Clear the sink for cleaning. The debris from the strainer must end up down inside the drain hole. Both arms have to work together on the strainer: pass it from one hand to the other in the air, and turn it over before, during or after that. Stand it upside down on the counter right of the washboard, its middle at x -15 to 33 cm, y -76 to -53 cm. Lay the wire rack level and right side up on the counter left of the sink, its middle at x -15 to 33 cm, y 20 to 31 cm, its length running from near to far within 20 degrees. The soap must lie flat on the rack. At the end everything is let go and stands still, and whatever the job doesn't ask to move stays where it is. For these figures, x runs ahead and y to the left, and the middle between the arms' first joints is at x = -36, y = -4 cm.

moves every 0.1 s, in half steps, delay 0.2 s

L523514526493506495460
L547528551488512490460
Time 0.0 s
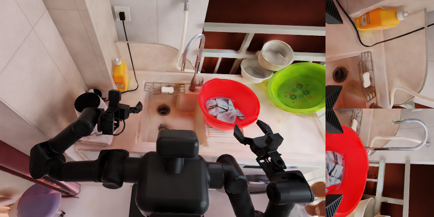C557 R602697361482525595598497519108e609737249 L459703392515557581598502481108e380702306

L562552576481518493460
L573568593477524496460
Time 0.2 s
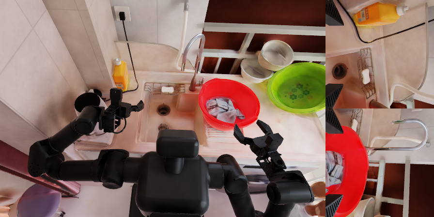C557 R602697361482525595598497519108e609737249 L461703394518557580598500478104e380700307

L566582600481528505460
L560590601484532511460
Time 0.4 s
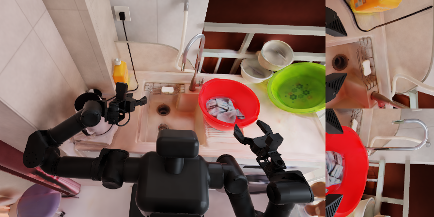C557 R602697361482525595598497519108e609737249 L471708404529562573595494468066e381684312

L554598598487538517473
L548598599492542522487
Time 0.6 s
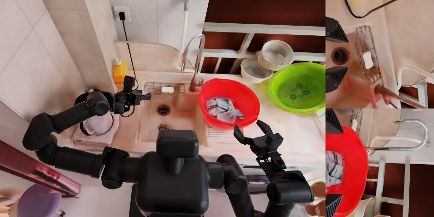C557 R602697361482525595598497519108e609737249 L479716414536567565590493457041e387668321

L539600593497548529500
L532600588500554533500
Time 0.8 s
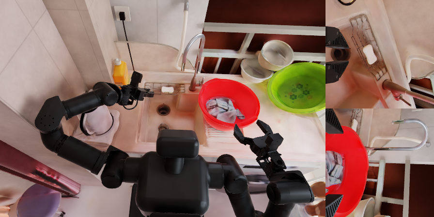C557 R602697361482525595598497519108e609737249 L485726424541571557582498443023e396659332

L519592574500556536500
L511582565501558538500
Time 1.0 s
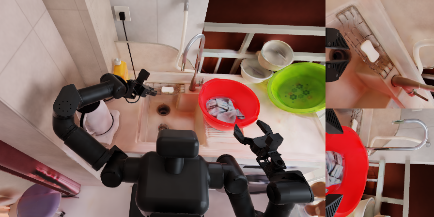C557 R602697361482525595598497519108e609737249 L490736433543576548569506428021e407656344

L501566551497558541500
L493558542495556543500
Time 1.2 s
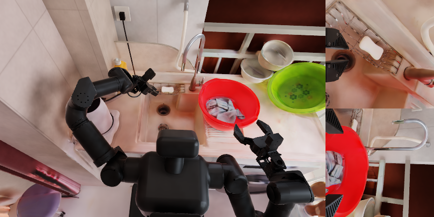C557 R602697361482525595598497519108e609737249 L492743439543581541555513417021e416656352

L489536530496546535500
L485524517493538528500
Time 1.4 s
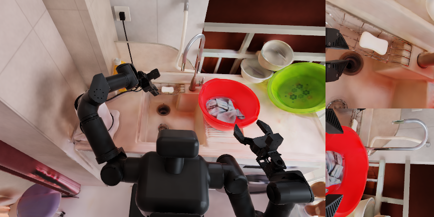C557 R602697361482525595598497519108e609737249 L492752444536589528525519405021e429659360

L488512510497518515500
L495504507
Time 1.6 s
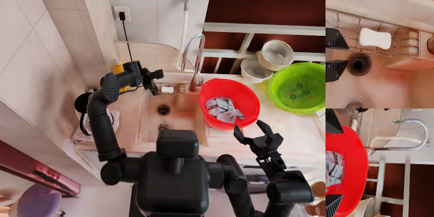C557 R602697361482525595598497519108e609737249 L491755446529594520506519402021e437661364

hold
hold
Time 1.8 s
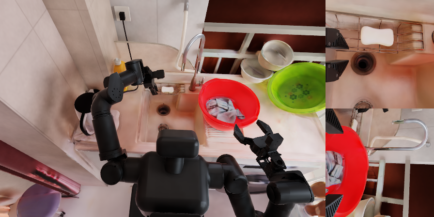C557 R602697361482525595598497519108e609737249 L491756447526595518501518402021e440662365

hold
hold
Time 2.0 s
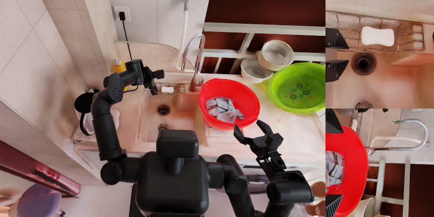C557 R602697361482525595598497519108e609737249 L490756447526595518501518402021e440663365

L508520513
L518540523
L523552516
L520546511
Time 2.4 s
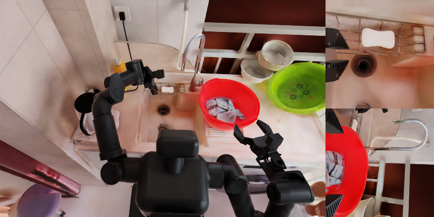C557 R602697361482525595598497519108e609737249 L490757449526595519502519402021e441663366

L514536508
L511528504
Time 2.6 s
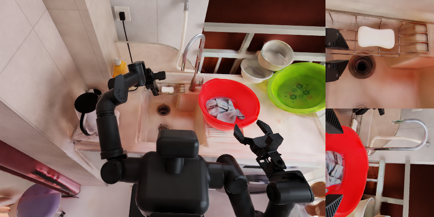C557 R602697361482525595598497519108e609737249 L493763451526595518502519402021e444669368

L509514503500502500479e495522505
L506502501500502500479e490516504
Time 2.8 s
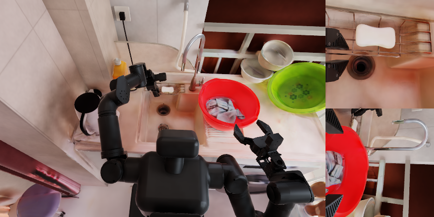C557 R602697361482525595598497519108e609737249 L494767451526595518502518402021e445671369

L508500497497500496488
L504502497
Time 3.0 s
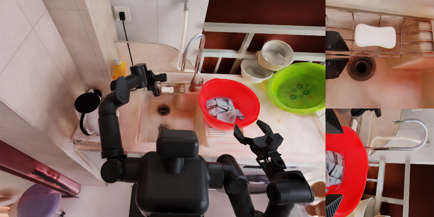C557 R602697361482525595598497519108e609737249 L494767452525595519501519402009e445673369

L505482491
L504462487
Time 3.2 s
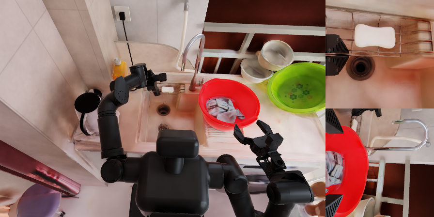C557 R602697361482525595598497519108e609737249 L494767452526595518501518402004e444674369

L504448475
L504446463
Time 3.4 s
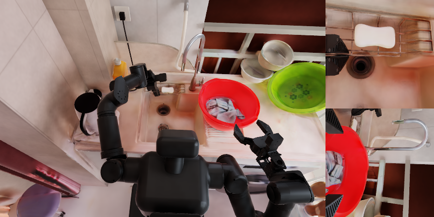C557 R602697361482525595598497519108e609737249 L494766450526595517501517402004e444672369

L504452444
L507454434
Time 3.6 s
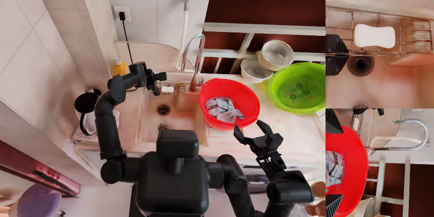C557 R602697361482525595598497519108e609737249 L494761447526595517501518402004e441667367

L506456428
L506456428e455456461
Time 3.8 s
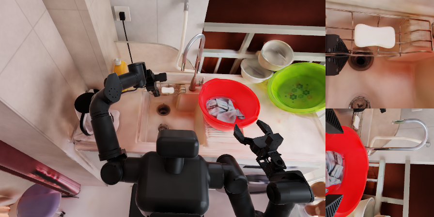C557 R602697361482525595598497519108e609737249 L494758443526595517502518402004e438663365

L505470459e470478477
L508486488
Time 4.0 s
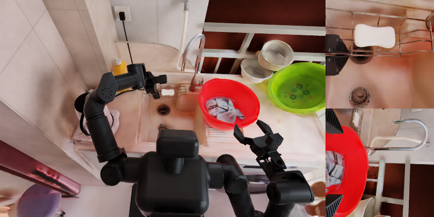C557 R602697361482525595598497519108e609737249 L494754433526595517502517402004e433657361

L502494502
L501496504
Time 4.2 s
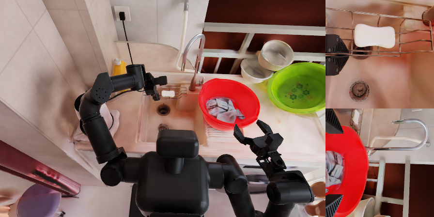C557 R602697361482525595598497519108e609737249 L495751430526595517501517402004e431655359

L503496504
L503494504
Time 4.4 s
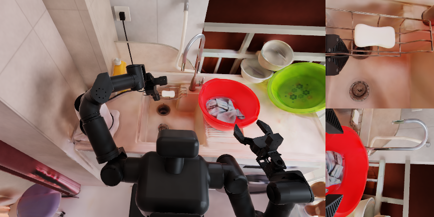C557 R602697361482525595598497519108e609737249 L495751430526595517501517402004e431655359

L500496502
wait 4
L495490470500494500497
L488482441500490500497
L482474420500486500497
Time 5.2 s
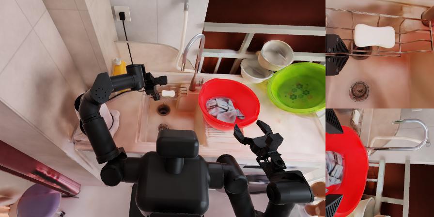C557 R602697361482525595598497519108e609737249 L494751429526595518502518402004e430654358

L479474412498484500497
L476480419496478503497
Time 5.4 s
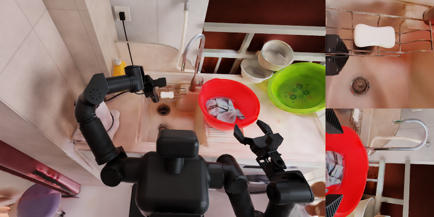C557 R602697361482525595598497519108e609737249 L492749423525595519507518402004e426651354

L474484431496472503497
L470492446494466503497
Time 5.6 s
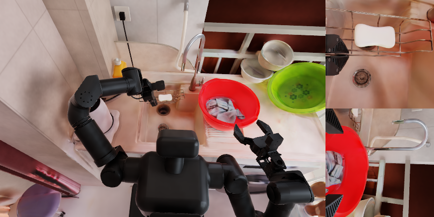C557 R602697361482525595598497519108e609737249 L490746414523595520515517403004e421648349

L468498459494460503497
L466504469494456503497
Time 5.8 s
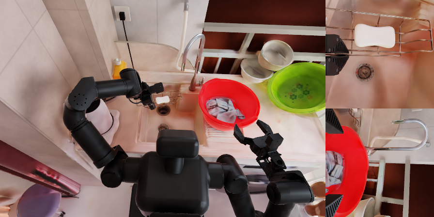C557 R602697361482525595598497519108e609737249 L488745409521595521523516404004e419646346

L463506474494454503497
L461510476497452505497
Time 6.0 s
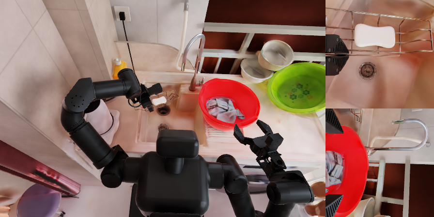C557 R602697361482525595598497519108e609737249 L485745405517596522538514408004e418644344

L461510476499452504497
L461510476499452504497
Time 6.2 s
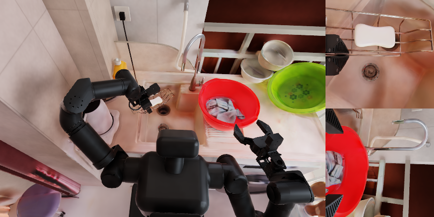C557 R602697361482525595598497519108e609737249 L481745402513597523553513416004e418643343

L459510477499450504497
L459510475501450504497
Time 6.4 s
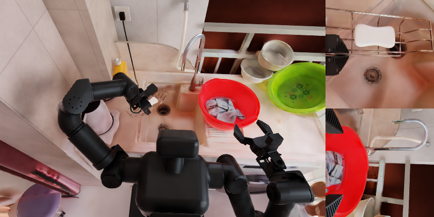C557 R602697361482525595598497519108e609737249 L477746399506597525571514431004e417642340

L459512475503452504497
L461512472503454504497
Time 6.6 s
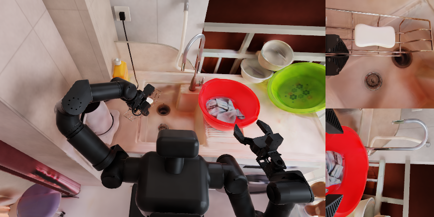C557 R602697361482525595598497519108e609737249 L473746397500597526583514445004e416640338

L461512472504454501497e474506478
L467516475504460501497e469514487
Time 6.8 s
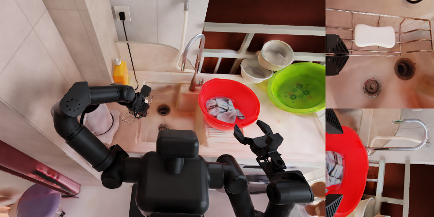C557 R602697361482525595598497519108e609737249 L470747395494596527591516461004e415639335

L475522476502466502497
L482526481502476502497
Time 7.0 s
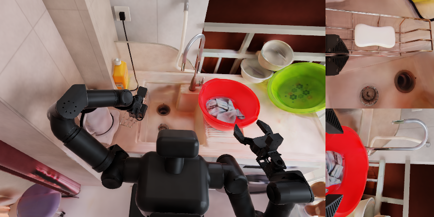C557 R602697361482525595598497519108e609737249 L466748394490596528595517474004e413639333

L485528482502484500497
L489534486500490500497e478532514
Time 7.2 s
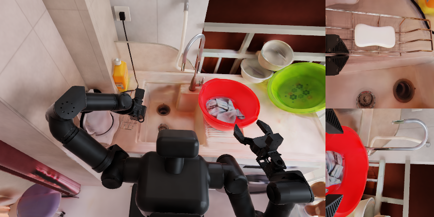C557 R602697361482525595598497519108e609737249 L464750392486595528598518489004e411640332

L494538489e480538524
L503526491496500499517
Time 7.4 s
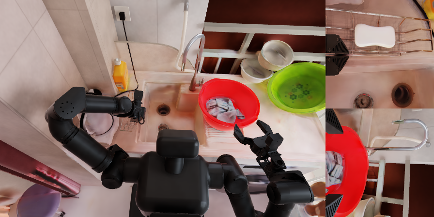C557 R602697361482525595598497519108e609737249 L462752391484594529598518495004e410642333

L501510494498500500517
L500502498500500500514
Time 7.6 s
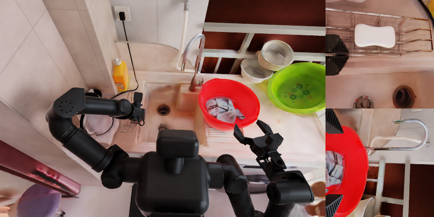C557 R602697361482525595598497519108e609737249 L462755390484595528598518495005e408645335

L499504494498500500506e492510503
L501504494e492510503
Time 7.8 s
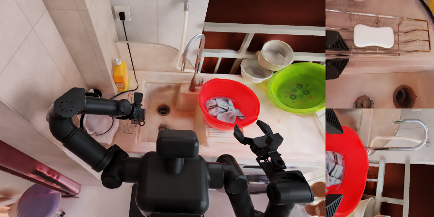C557 R602697361482525595598497519108e609737249 L462755390484595528598518496017e408645335

L501506494
hold
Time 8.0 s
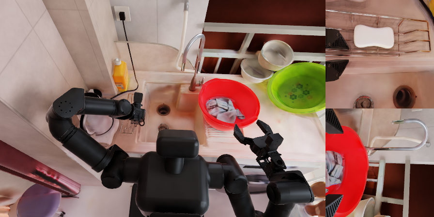C557 R602697361482525595598497519108e609737249 L462756390484595528598518496020e407646335

hold
L511476492498504500500
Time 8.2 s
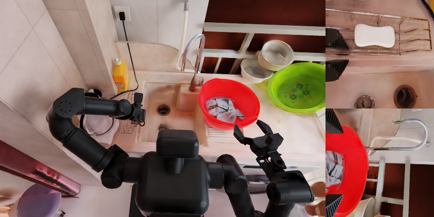C557 R602697361482525595598497519108e609737249 L462756390484595528598518495020e407646335

L522450488498508498500
R476504514496488499500 L553464511501526496540
R450508527489474496500 L576496525501542494540e521512539
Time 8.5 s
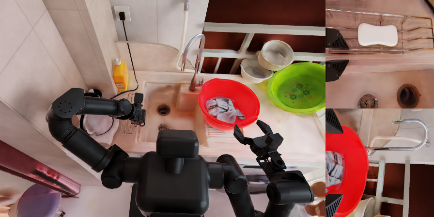C557 R602697361482525595598497519108e609737249 L463755388484595526598518494020e407646335

R424516542487460494500e578448529 L589538531495554495540e541528572
R407520551487450496500 L598564538493560495540
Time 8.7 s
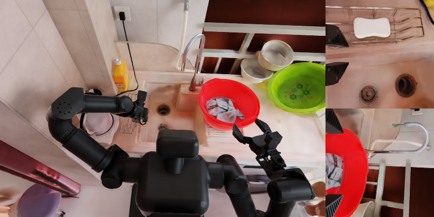C557 R599697362477527593597497525108e613735250 L470751389490595528597516481040e409645336

R398522552492444499500 L587582533490558502540
R398518554498444502500 L576590529489552504528
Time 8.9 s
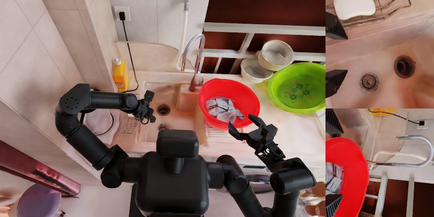C557 R591699367463531588592496540108e621730254 L479755393498596528591514460066e414647343

R396516553505446507500 L561600524483546507515
R395518551508446509500 L548608520479542510505
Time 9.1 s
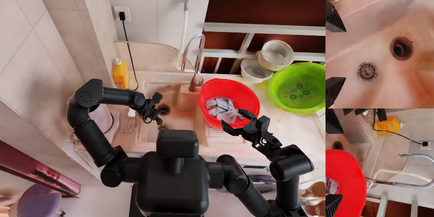C557 R581701373447533578582496557108e628727262 L488764397503597525580513441091e423651352

R395520549511448514500 L542612521479540510500
R397520550515450518500 L540614519477538508500e591600555
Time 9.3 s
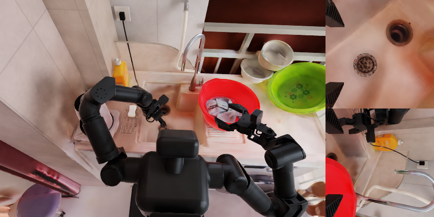C557 R574701377436531570573496568108e630728268 L493772398504598520571511430100e430655358

R414522541513460518500 L533596515481530507500e570596541
R431520532511470516500 L530578511484522503500
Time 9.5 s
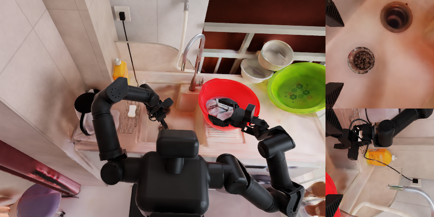C557 R561702384420522555555494583108e633728276 L498786401502600509555507417101e443664366

R462510517506484509500 L521540506492512499500
R487506504500494502500 L505512503
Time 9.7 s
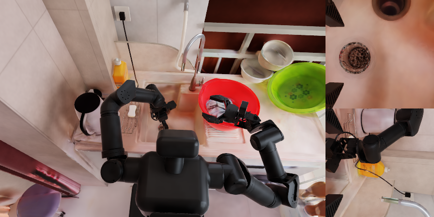C557 R552704388412514545545492589108e634728282 L501796402500600502546502411101e450673370

hold
hold
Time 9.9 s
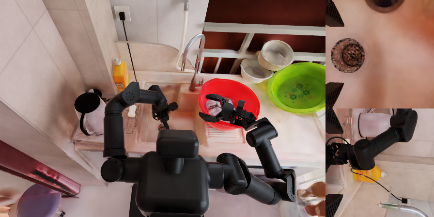C557 R549705390410511541541492591108e634728285 L503799402501600500543500410101e453677371

hold
hold
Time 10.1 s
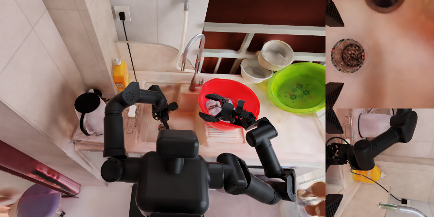C557 R549705390409511541540492591108e634728285 L503799402501600500543500410101e453677371

L502528500
L508556497
L505566491
L501560496e499564506
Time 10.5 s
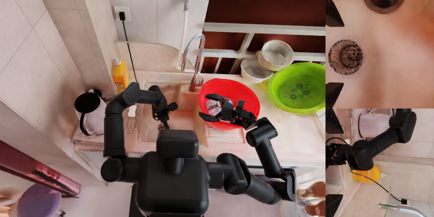C557 R549705390409511541540492591108e634728285 L503800403501600501543500410101e453678371

L500540500500500502494e490554504
L507524493498498498494
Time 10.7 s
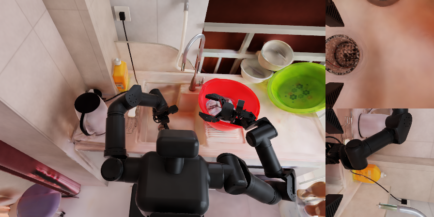C557 R549705390409511541540492591108e634728285 L504807402501600500543500410101e455683372

R470506513503506495494 L510504498500500498460
R438512527507510491494 L502496502500500500460
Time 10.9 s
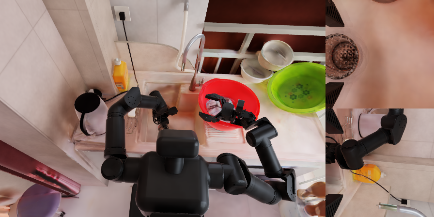C557 R549705390409511541540492591108e634728285 L503812402500600500543500410099e454689372

R406516529511510484495 L502492502500500500460e488512500
R392520535519514478500 L504494499500500500460e484516499
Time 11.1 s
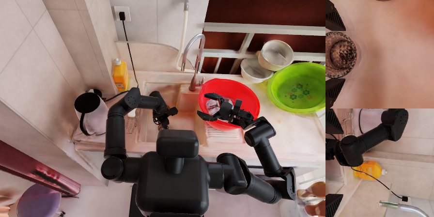C557 R546706393412512545544489589106e635728287 L503813402500600500543500410083e454690372

R395520527523510470500 L508480499499498496460
R404520521526506465500 L506462501499500496460
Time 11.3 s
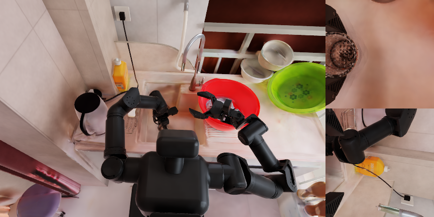C557 R539708396414515549547485587103e636726292 L503812402499600500542501409077e453691372

R424512519533502458500 L499438508497500496490
R433512512534498451500 L502424510495500493490
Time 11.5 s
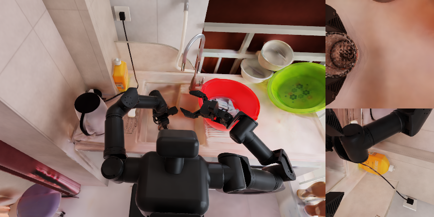C557 R529711400419520555550473582102e637724302 L503811402500600500543500410077e451691372

R449508509537492445500 L498416521494500489490e469462495
R456508502538486441500 L494414523492502489490e466464494
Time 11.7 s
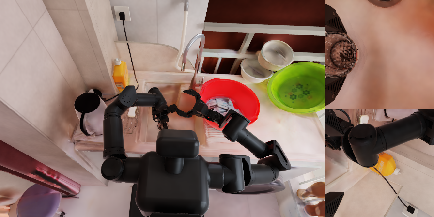C557 R521714404426528561544452576102e634723315 L503804402502600498543497410077e449687372

R464512502538486437500 L494412525489500486490
R465514500535484435500 L493410532489500482490
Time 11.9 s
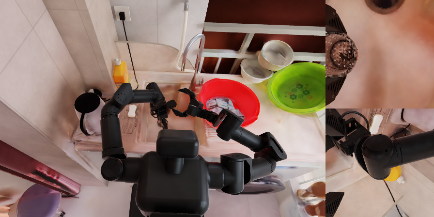C557 R517716405429533562533438571102e632721322 L502797404504600495543494410077e447684371

R466514502537480435500 L486410537491498481490
R470518503535476435500 L488412535491498481490
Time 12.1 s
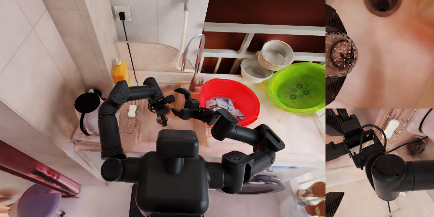C557 R514718406437543565508421560102e629713333 L501787406511599489541485410077e443679370

R474524504536474437500 L485414531489498482490
R477520508540474440500 L484414533489498482490
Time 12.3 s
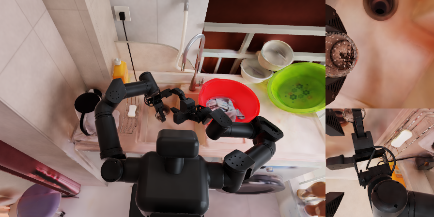C557 R511719406443548567484414549102e627704340 L500777409518597485540478411077e440675369

R481526507541472444500 L484412535490498479490
R481528507544470448500 L484412533490496477490
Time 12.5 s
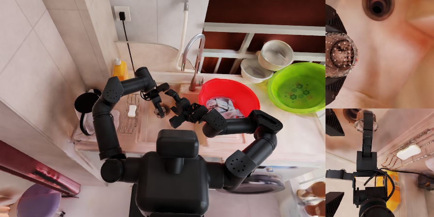C557 R509721407447551568466414538102e625697344 L499771411523595481539473412077e439673368

R486530513546470449500 L482414534488496478490
R486532511548468451500 L484416533488496478490
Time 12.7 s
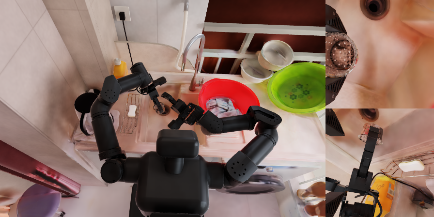C557 R506723408450549571442420515102e623690347 L497759414533591475536464414077e437671367

R488532510550470451500 L487430529491496481490
R490534510548472451500 L490442522493498485490
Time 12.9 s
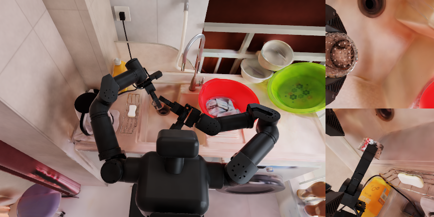C557 R504725408451547573430428499102e622687348 L496753416539588471534458416077e436670367

R485532509550474451500 L494470513497500492490
R488528512552476450500 L497492507
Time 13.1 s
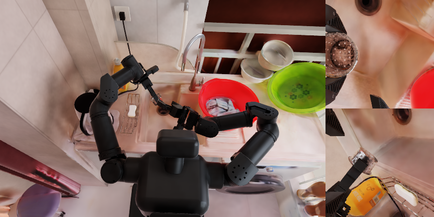C557 R503729410450540577418449473102e620684349 L494743419547582468531451419077e437669367

R483532507550478451500 L502500500
R486530511550480451500
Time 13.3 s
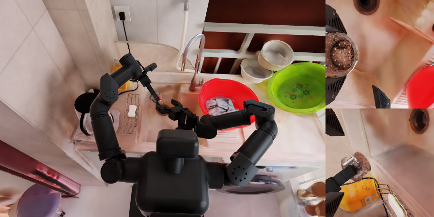C557 R502730411450535579415466461102e618682351 L493741421548581467531449419077e437669367

R485526505541484456500
R489518506535490466500
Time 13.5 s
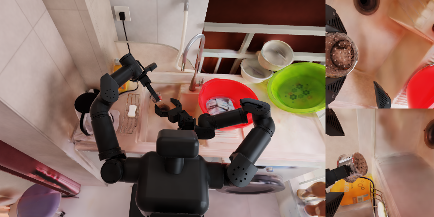C557 R500734412449527581415497447102e614680354 L493741421548581467531449419077e437669367

R490510502519492482500
R496508499503496495500
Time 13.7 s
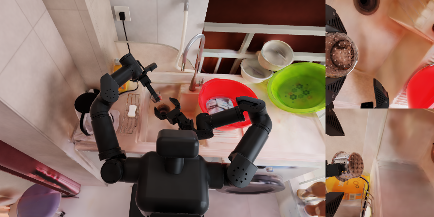C557 R499736413449524582418513445102e611679355 L494741421548581467531450419077e437669367

hold
hold
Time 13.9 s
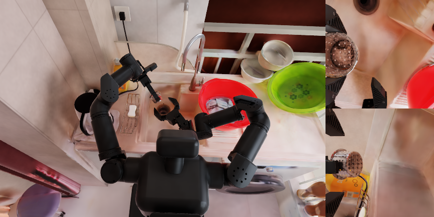C557 R498737413448521583421524444102e609679357 L494741421548581467530450419077e437669367

hold
R484506525
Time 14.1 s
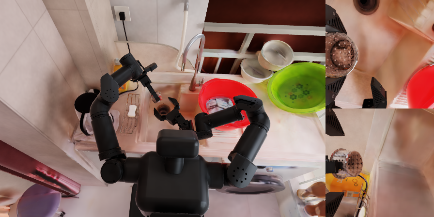C557 R498737413448521583421524444102e609679357 L494741421548581467530450419077e437669367

R469514554
R464516559
R465518553
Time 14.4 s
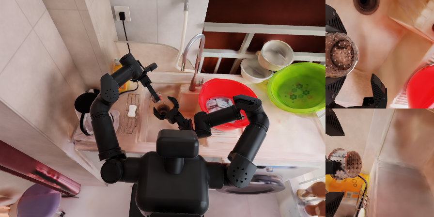C557 R497738417447521582421524444102e607679358 L494741421548581467530449419077e437669367

R473512533
R483508519
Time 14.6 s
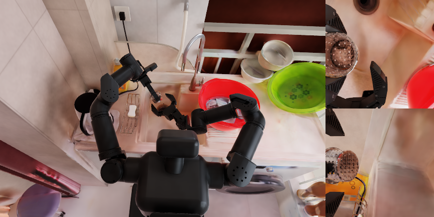C557 R493739423447521582421524444102e603681360 L494741421548581467530449419077e437669367

R490506504498500500460
R497504496500500500460
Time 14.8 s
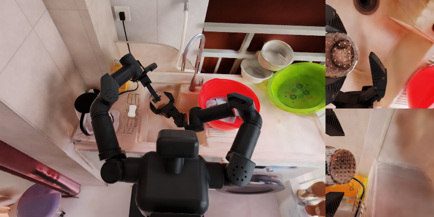C557 R491740427448521583421524444102e601682361 L494741421548581467530449419077e437669367

R497502494500500500460
R497504494498500500460
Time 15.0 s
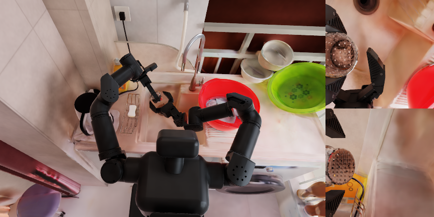C557 R491740427448521583421524444088e600682361 L494741421548581467530449419077e437669367

R502502502498502500460
R502502502500502500460
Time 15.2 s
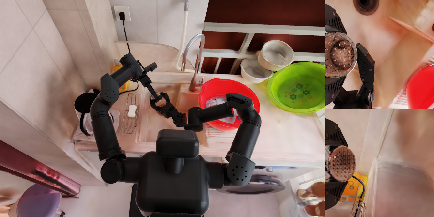C557 R490740426447521582421524443066e600682361 L494741421548581467530450419077e437669367

R502502502500500500460
hold
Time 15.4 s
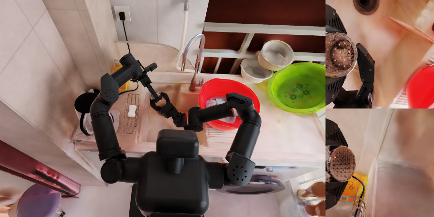C557 R490740426447521582421524443066e600682361 L494741421548581467530450419077e437670367

L500500500500500500526
L500500500500500500526
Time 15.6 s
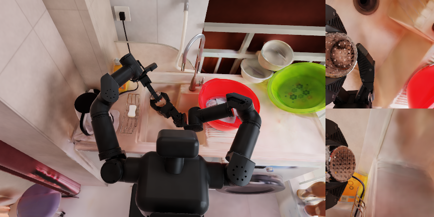C557 R490740426447521582421524443066e600682361 L494741421548581467530450419077e437670367

L500500500502500500523
R497502496 L500500502502500500511
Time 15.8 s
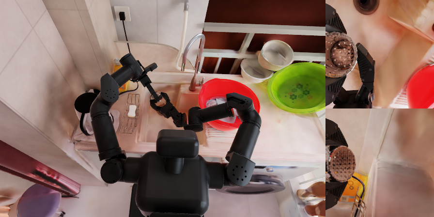C557 R490740427447521582421524444066e600682361 L494741421548581467530449419085e437670367

R497500496 L482468511502500502500
R497500496 L465442520505500503500
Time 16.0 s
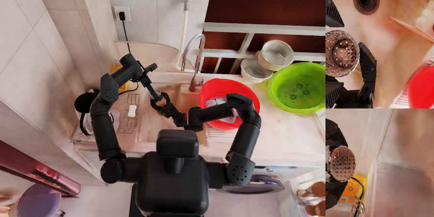C557 R491740427448521583421524444066e600682361 L494742420548581467530450419100e437670367

R509528507494502489490 L455432522511498506500
R523558518488506476490 L454436514514496510500
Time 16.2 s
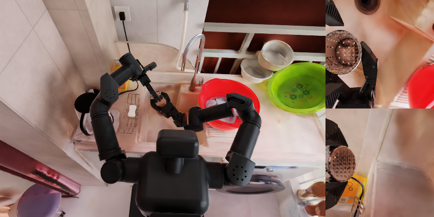C557 R491741427448521583421524444066e600682361 L492737421548582467530450419103e437668366

R536582532482508465490 L448434505519496513500
R541598539479508459490 L447436501523498516500
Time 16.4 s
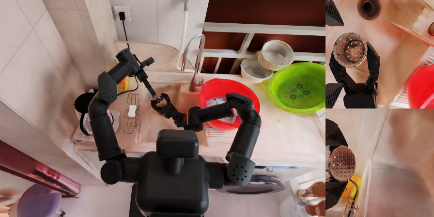C557 R493746428451528582422527444066e599682362 L487731423546584471532454417103e436664365

R546600543478508455490 L447434497525498516500
R546604543478508455490 L448434495525498516500
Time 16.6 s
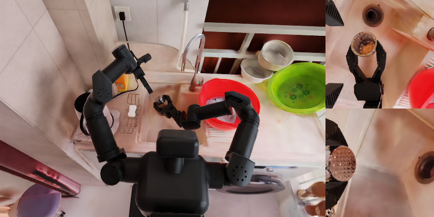C557 R497756431458541581424533444066e596681363 L482724424542588478536461415103e432658361

R544602545480508455490 L469462495516500509500
R546608543478508455490 L491488497505502503500
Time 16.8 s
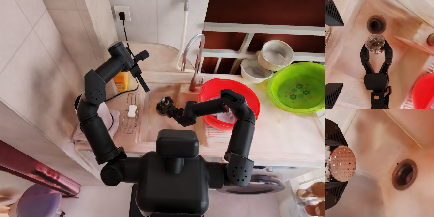C557 R501766433466552578428538443066e592680364 L478719424538591484538469413103e429654357

R541606537483502458490 L498504500
R541604537491498461490e423570503
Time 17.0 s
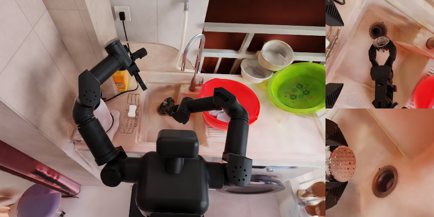C557 R508779439481565573434547441066e581681366 L474714423535593490539476411103e426650353

R529586527505484469490e461574499
R513572514514474477490
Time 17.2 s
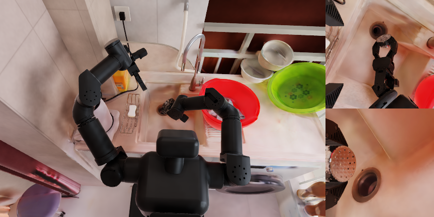C557 R511788442489571570440551439066e574684367 L474714423534593490539476411103e426650353

R504540510510470476490
R500514510501468471490
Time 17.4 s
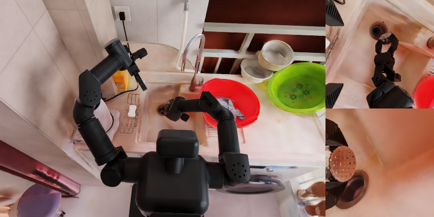C557 R515798447493569572453561437066e568692367 L474714423534593490539476411103e426650353

R494488521501466469490e484500499
R496482525503468469490e496510499
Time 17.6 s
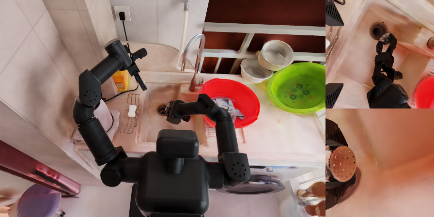C557 R516802446492569572467566433066e566694367 L474714423534593490539476411103e426650353

R490492514499470474490
R490498510499468472490
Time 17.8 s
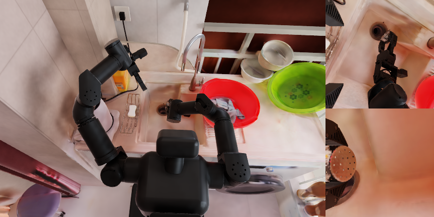C557 R516801449491569571485570430066e565694367 L474714423534593490539476411103e426650353

R488494512501468469490
R485498509499468472490
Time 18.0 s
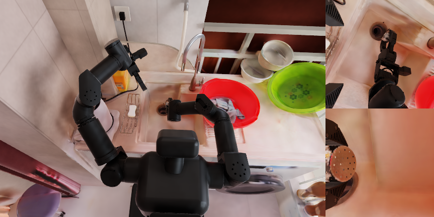C557 R515800451490571570500570429066e564695367 L474714423534593490539476411103e426650353

R483500505499468474490
R485498505499466474490
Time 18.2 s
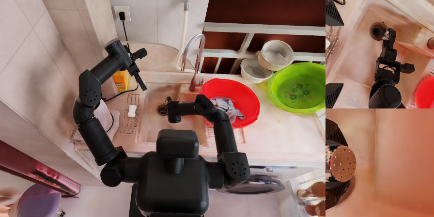C557 R515799452490571569514570430066e564696366 L474714423534593490539476411103e426650353

R485502505499466472490
R487498506501466471490
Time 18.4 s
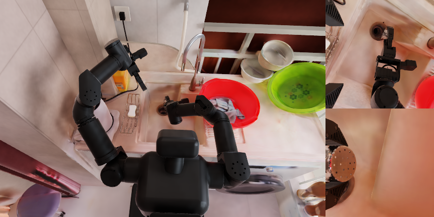C557 R513799453489573568529568432066e564697366 L474714423534593490539476411103e426650353

R487500504501466473490
R487500506501464473490
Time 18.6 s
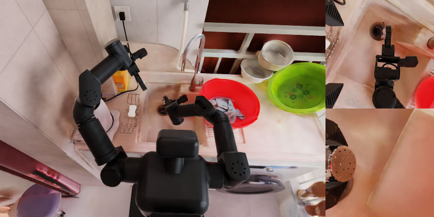C557 R512799454488574566548562438066e564698366 L474714423534593490539476411103e426650353

R493496507501480484490
R501494506
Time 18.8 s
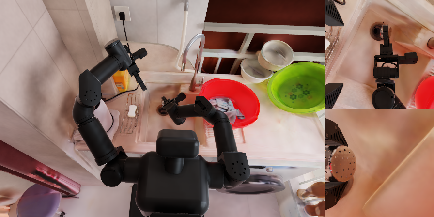C557 R510800454487576564562557446066e564698366 L474714423534593490539476411103e426650353

R498496502
R496496503
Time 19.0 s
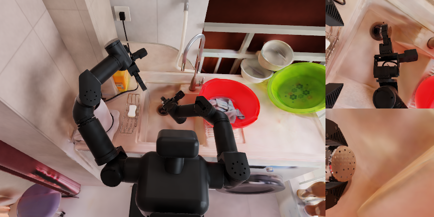C557 R510799455487576564567554449066e564698366 L474714423534593490539476411103e426650353

R496496503
R496498501
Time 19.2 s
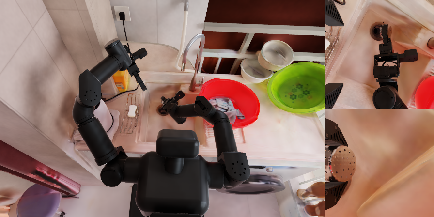C557 R510799455487576564567554449066e564698366 L474714423534593490539476411103e426650353

R496498499
hold
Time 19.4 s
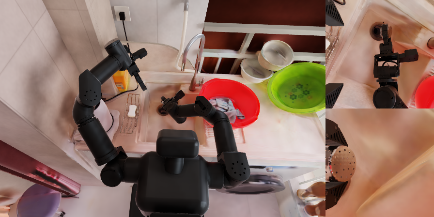C557 R510799455487576564567554449066e564698366 L474714423534593490539476411103e426650353

hold
hold
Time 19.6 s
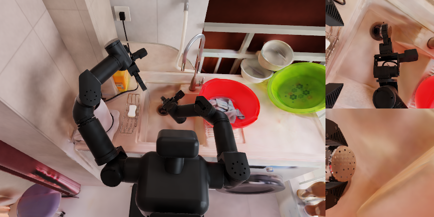C557 R510799455487576564567554449066e564698366 L474714423534593490539476411103e426650353

R504470487491514508490
R507440472482526513490
R506394464477540520490
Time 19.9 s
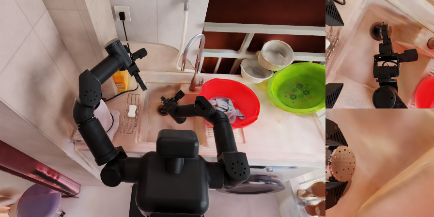C557 R510799454488577563566553447066e565697366 L474714423534593490539476411103e426650353

R509374456472552523490
R508364452474552527490
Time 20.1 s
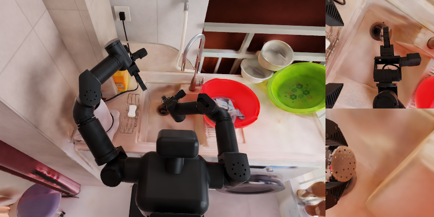C557 R511792449491582557556552435066e567692367 L474714423534593490539476411103e426650353

R514368453479550528490
R526376453482548534490
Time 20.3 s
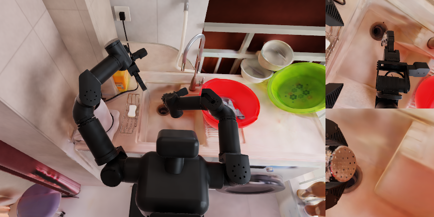C557 R513780444495587549537547420066e570684367 L474714423534593490539476411103e426650353

R531378454486546537490e579472490
R543382454489544543490
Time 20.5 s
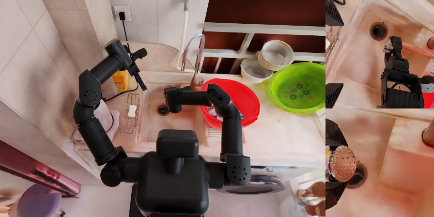C557 R515768438494590543516543411066e575678367 L474714423534593490539476411103e426650353

R544386450493542550490
R558396449494538556490
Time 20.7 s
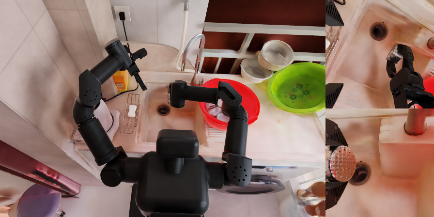C557 R518758434491591540500540408066e580676366 L474714423534593490539476411103e426650353

R560398449493534562490e642534441
R558418461493530554490e621516436
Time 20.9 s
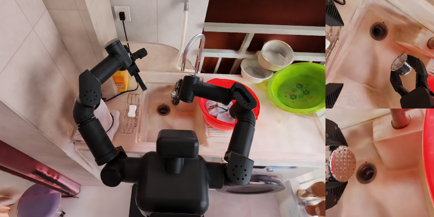C557 R524744427478589540474534410066e596679362 L474714423534593490539476411103e426650353

R554424472495526543490
R534462486498512523490
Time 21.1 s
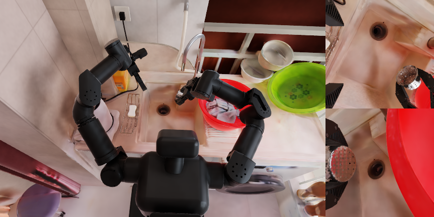C557 R528737422467586540462526411066e606682359 L474714423534593490539476411103e426650353

R512492498499504506490
R500504498
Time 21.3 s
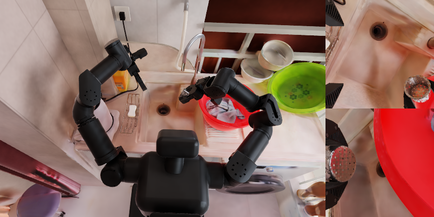C557 R534728419457580542449517416066e617683352 L474714423534593490539476411103e426650353

hold
hold
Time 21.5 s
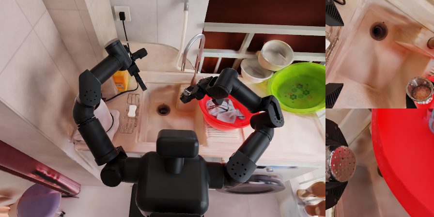C557 R535727419456579542448516416066e618683351 L474714423534593490539476411103e426650353

hold
hold
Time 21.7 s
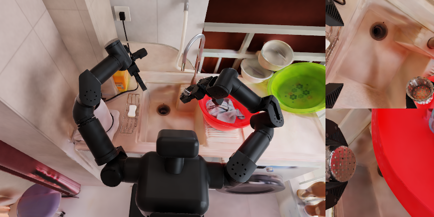C557 R535727419456579542448516416066e618684351 L474714423534593490539476411103e426650353

hold
R515484491492510514490
R532468484485522529490
R560448483477536541490
R573442475468542548490e573490420
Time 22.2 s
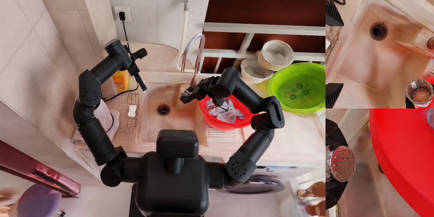C557 R536725417452578541444508418066e620684349 L474714423534593490539476411103e426650353

R589444474466546549490e575488406
R600454470463548545490
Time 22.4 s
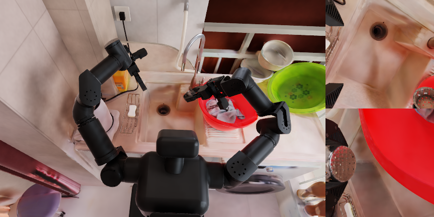C557 R541719414445574539434490426066e627685343 L474714423534593490539476411103e426650353

R605466461461548541490
R610480454458548540490
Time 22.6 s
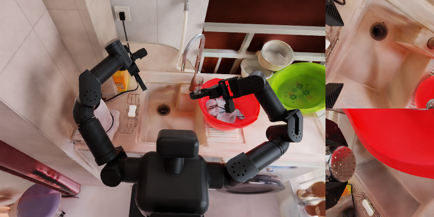C557 R549713410438568539427468440066e634684333 L474714423534593490539476411103e426650353

R619492447458550538490
R626500441455552534490
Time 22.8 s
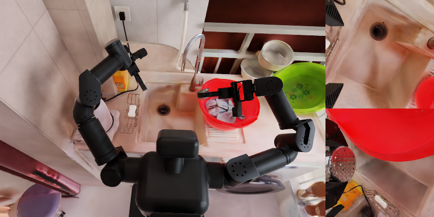C557 R559709405434564540425448459066e640684322 L474714423534593490539476411103e426650353

R629506437455550534490
R629508435456550536490
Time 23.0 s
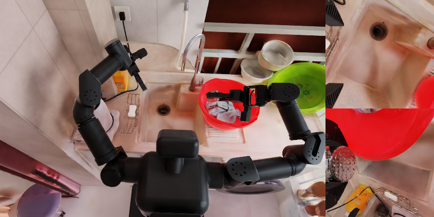C557 R571707399432561542428433482066e644685309 L474714423534593490539476411103e426650353

R631510434454550537490
R629510435454550537490e487454393
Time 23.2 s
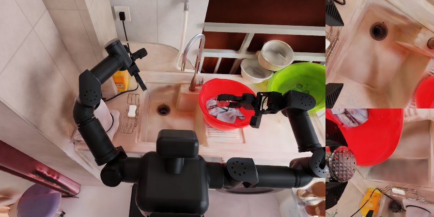C557 R584707393432558544437422505066e646685296 L474714423534593490539476411103e426650353

R629510435454550539490e480436408
R628512433452548537490
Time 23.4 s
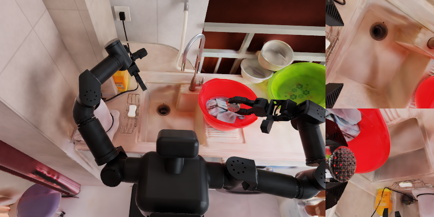C557 R597707386431555547452417529066e646682284 L474714423534593490539476411103e426650353

R628518431450546539490
R626518431450544539490
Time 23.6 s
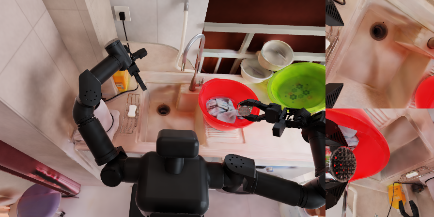C557 R609706380431553550472417549066e644676275 L474714423534593490539476411103e426650353

R619534439452542541490
R610544446455544542490
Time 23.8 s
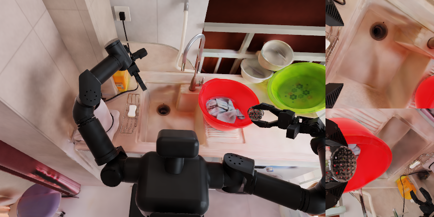C557 R622706373431551552493425565066e642671270 L474714423534593490539476411103e426650353

R595568453455542544490e497484505
R588578460459540546490e504500513
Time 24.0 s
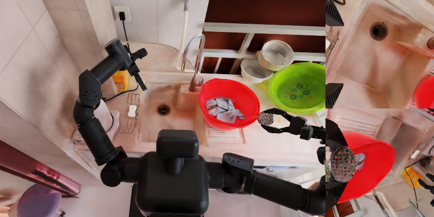C557 R631707368432549554510433574066e640667269 L474714423534593490539476411103e426650353

R574606471460538550490
R564618481462536551490
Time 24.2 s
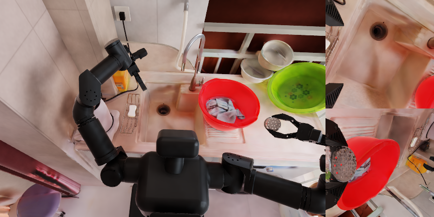C557 R644714363432545558537453580066e640666269 L474714423534593490539476411103e426650353

R545620488467528544490
R536610496476524537490
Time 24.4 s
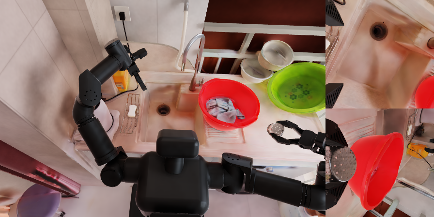C557 R652725361433541562556472578066e642669272 L474714423534593490539476411103e426650353

R520588499486514525490
R508570497492506512490
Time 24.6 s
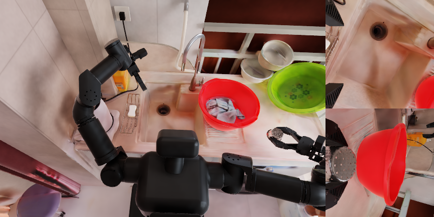C557 R657737360433537565566490574066e644675275 L474714423534593490539476411103e426650353

R504554499497502505490
R500548498
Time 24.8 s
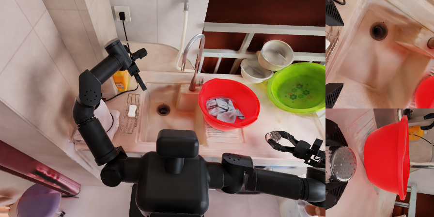C557 R658744360433535566570498572066e645679278 L474714423534593490539476411103e426650353

R498528498
R500508498
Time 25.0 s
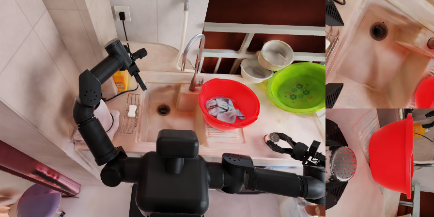C557 R659750360433534566570500571066e646683281 L474714423534593490539476411103e426650353

hold
hold
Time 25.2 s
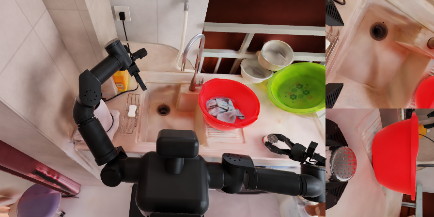C557 R659753360433535566570500571066e646685282 L474714423534593490539476411103e426650353

hold
hold
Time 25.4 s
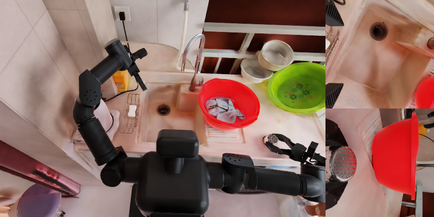C557 R659753360433535566570500571066e646685282 L474714423534593490539476411103e426650353

hold
R500500500500500500535
R500500500500500500535
R500500500500500500531
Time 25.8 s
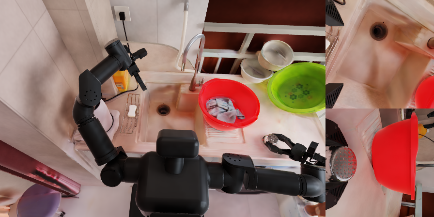C557 R659752360433534566570500571068e646685282 L474714423534593490539476411103e426650353

R500500500500500500515
R508464490
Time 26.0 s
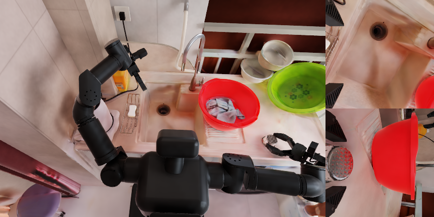C557 R659752360433534566570500571091e646685282 L474714423534593490539476411103e426650353

R517428483
R539414469
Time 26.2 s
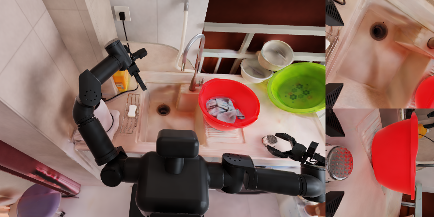C557 R659752360433534566570501571101e646684281 L474714423534593490539476411103e426650353

R547422457
R532456474
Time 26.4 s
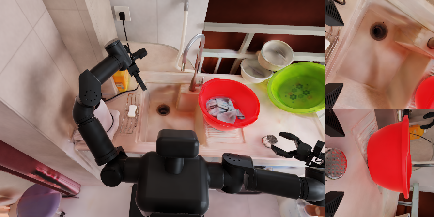C557 R661744357433534565570501571101e645681278 L474714423534593490539476411103e426650353

R513484496
hold
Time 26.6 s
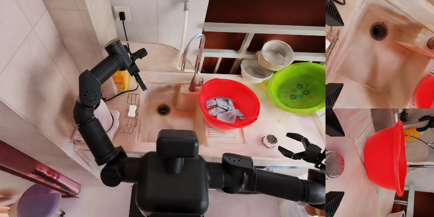C557 R666737353433534566570501571101e645679276 L474714423534593490539476411103e426650353

hold
hold
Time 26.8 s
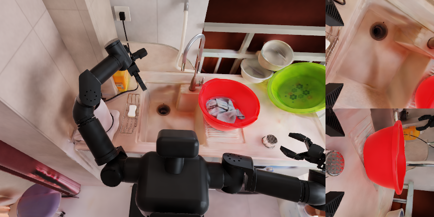C557 R667736352433535566570500571101e644678275 L474714423534593490539476411103e426650353

hold
hold
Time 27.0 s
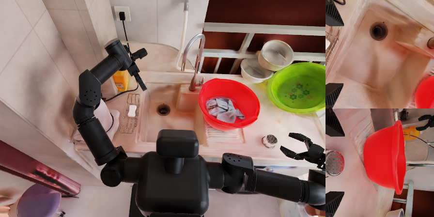C557 R667736352433535566570500571101e644678275 L474714423534593490539476411103e426650353

hold
hold
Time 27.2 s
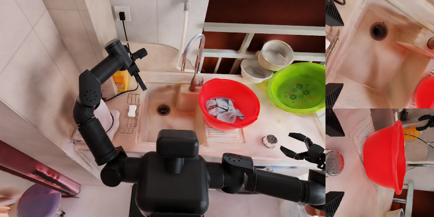C557 R667736353433534566570500571101e644678275 L474714423534593490539476411103e426650353

hold
hold
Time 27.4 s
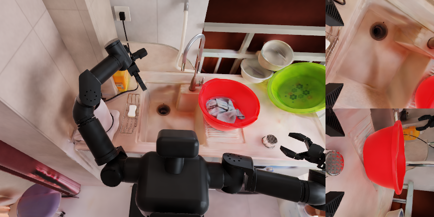C557 R667736353433534566570500571101e644678275 L474714423534593490539476411103e426650353

hold
hold
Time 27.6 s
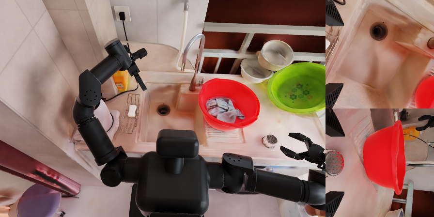C557 R667736353433534566570500571101e644678275 L474714423534593490539476411103e426650353

hold
hold
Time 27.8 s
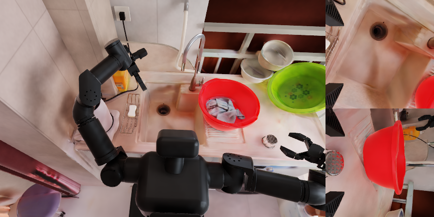C557 R667736353433534566570500571101e644678275 L474714423534593490539476411103e426650353

done
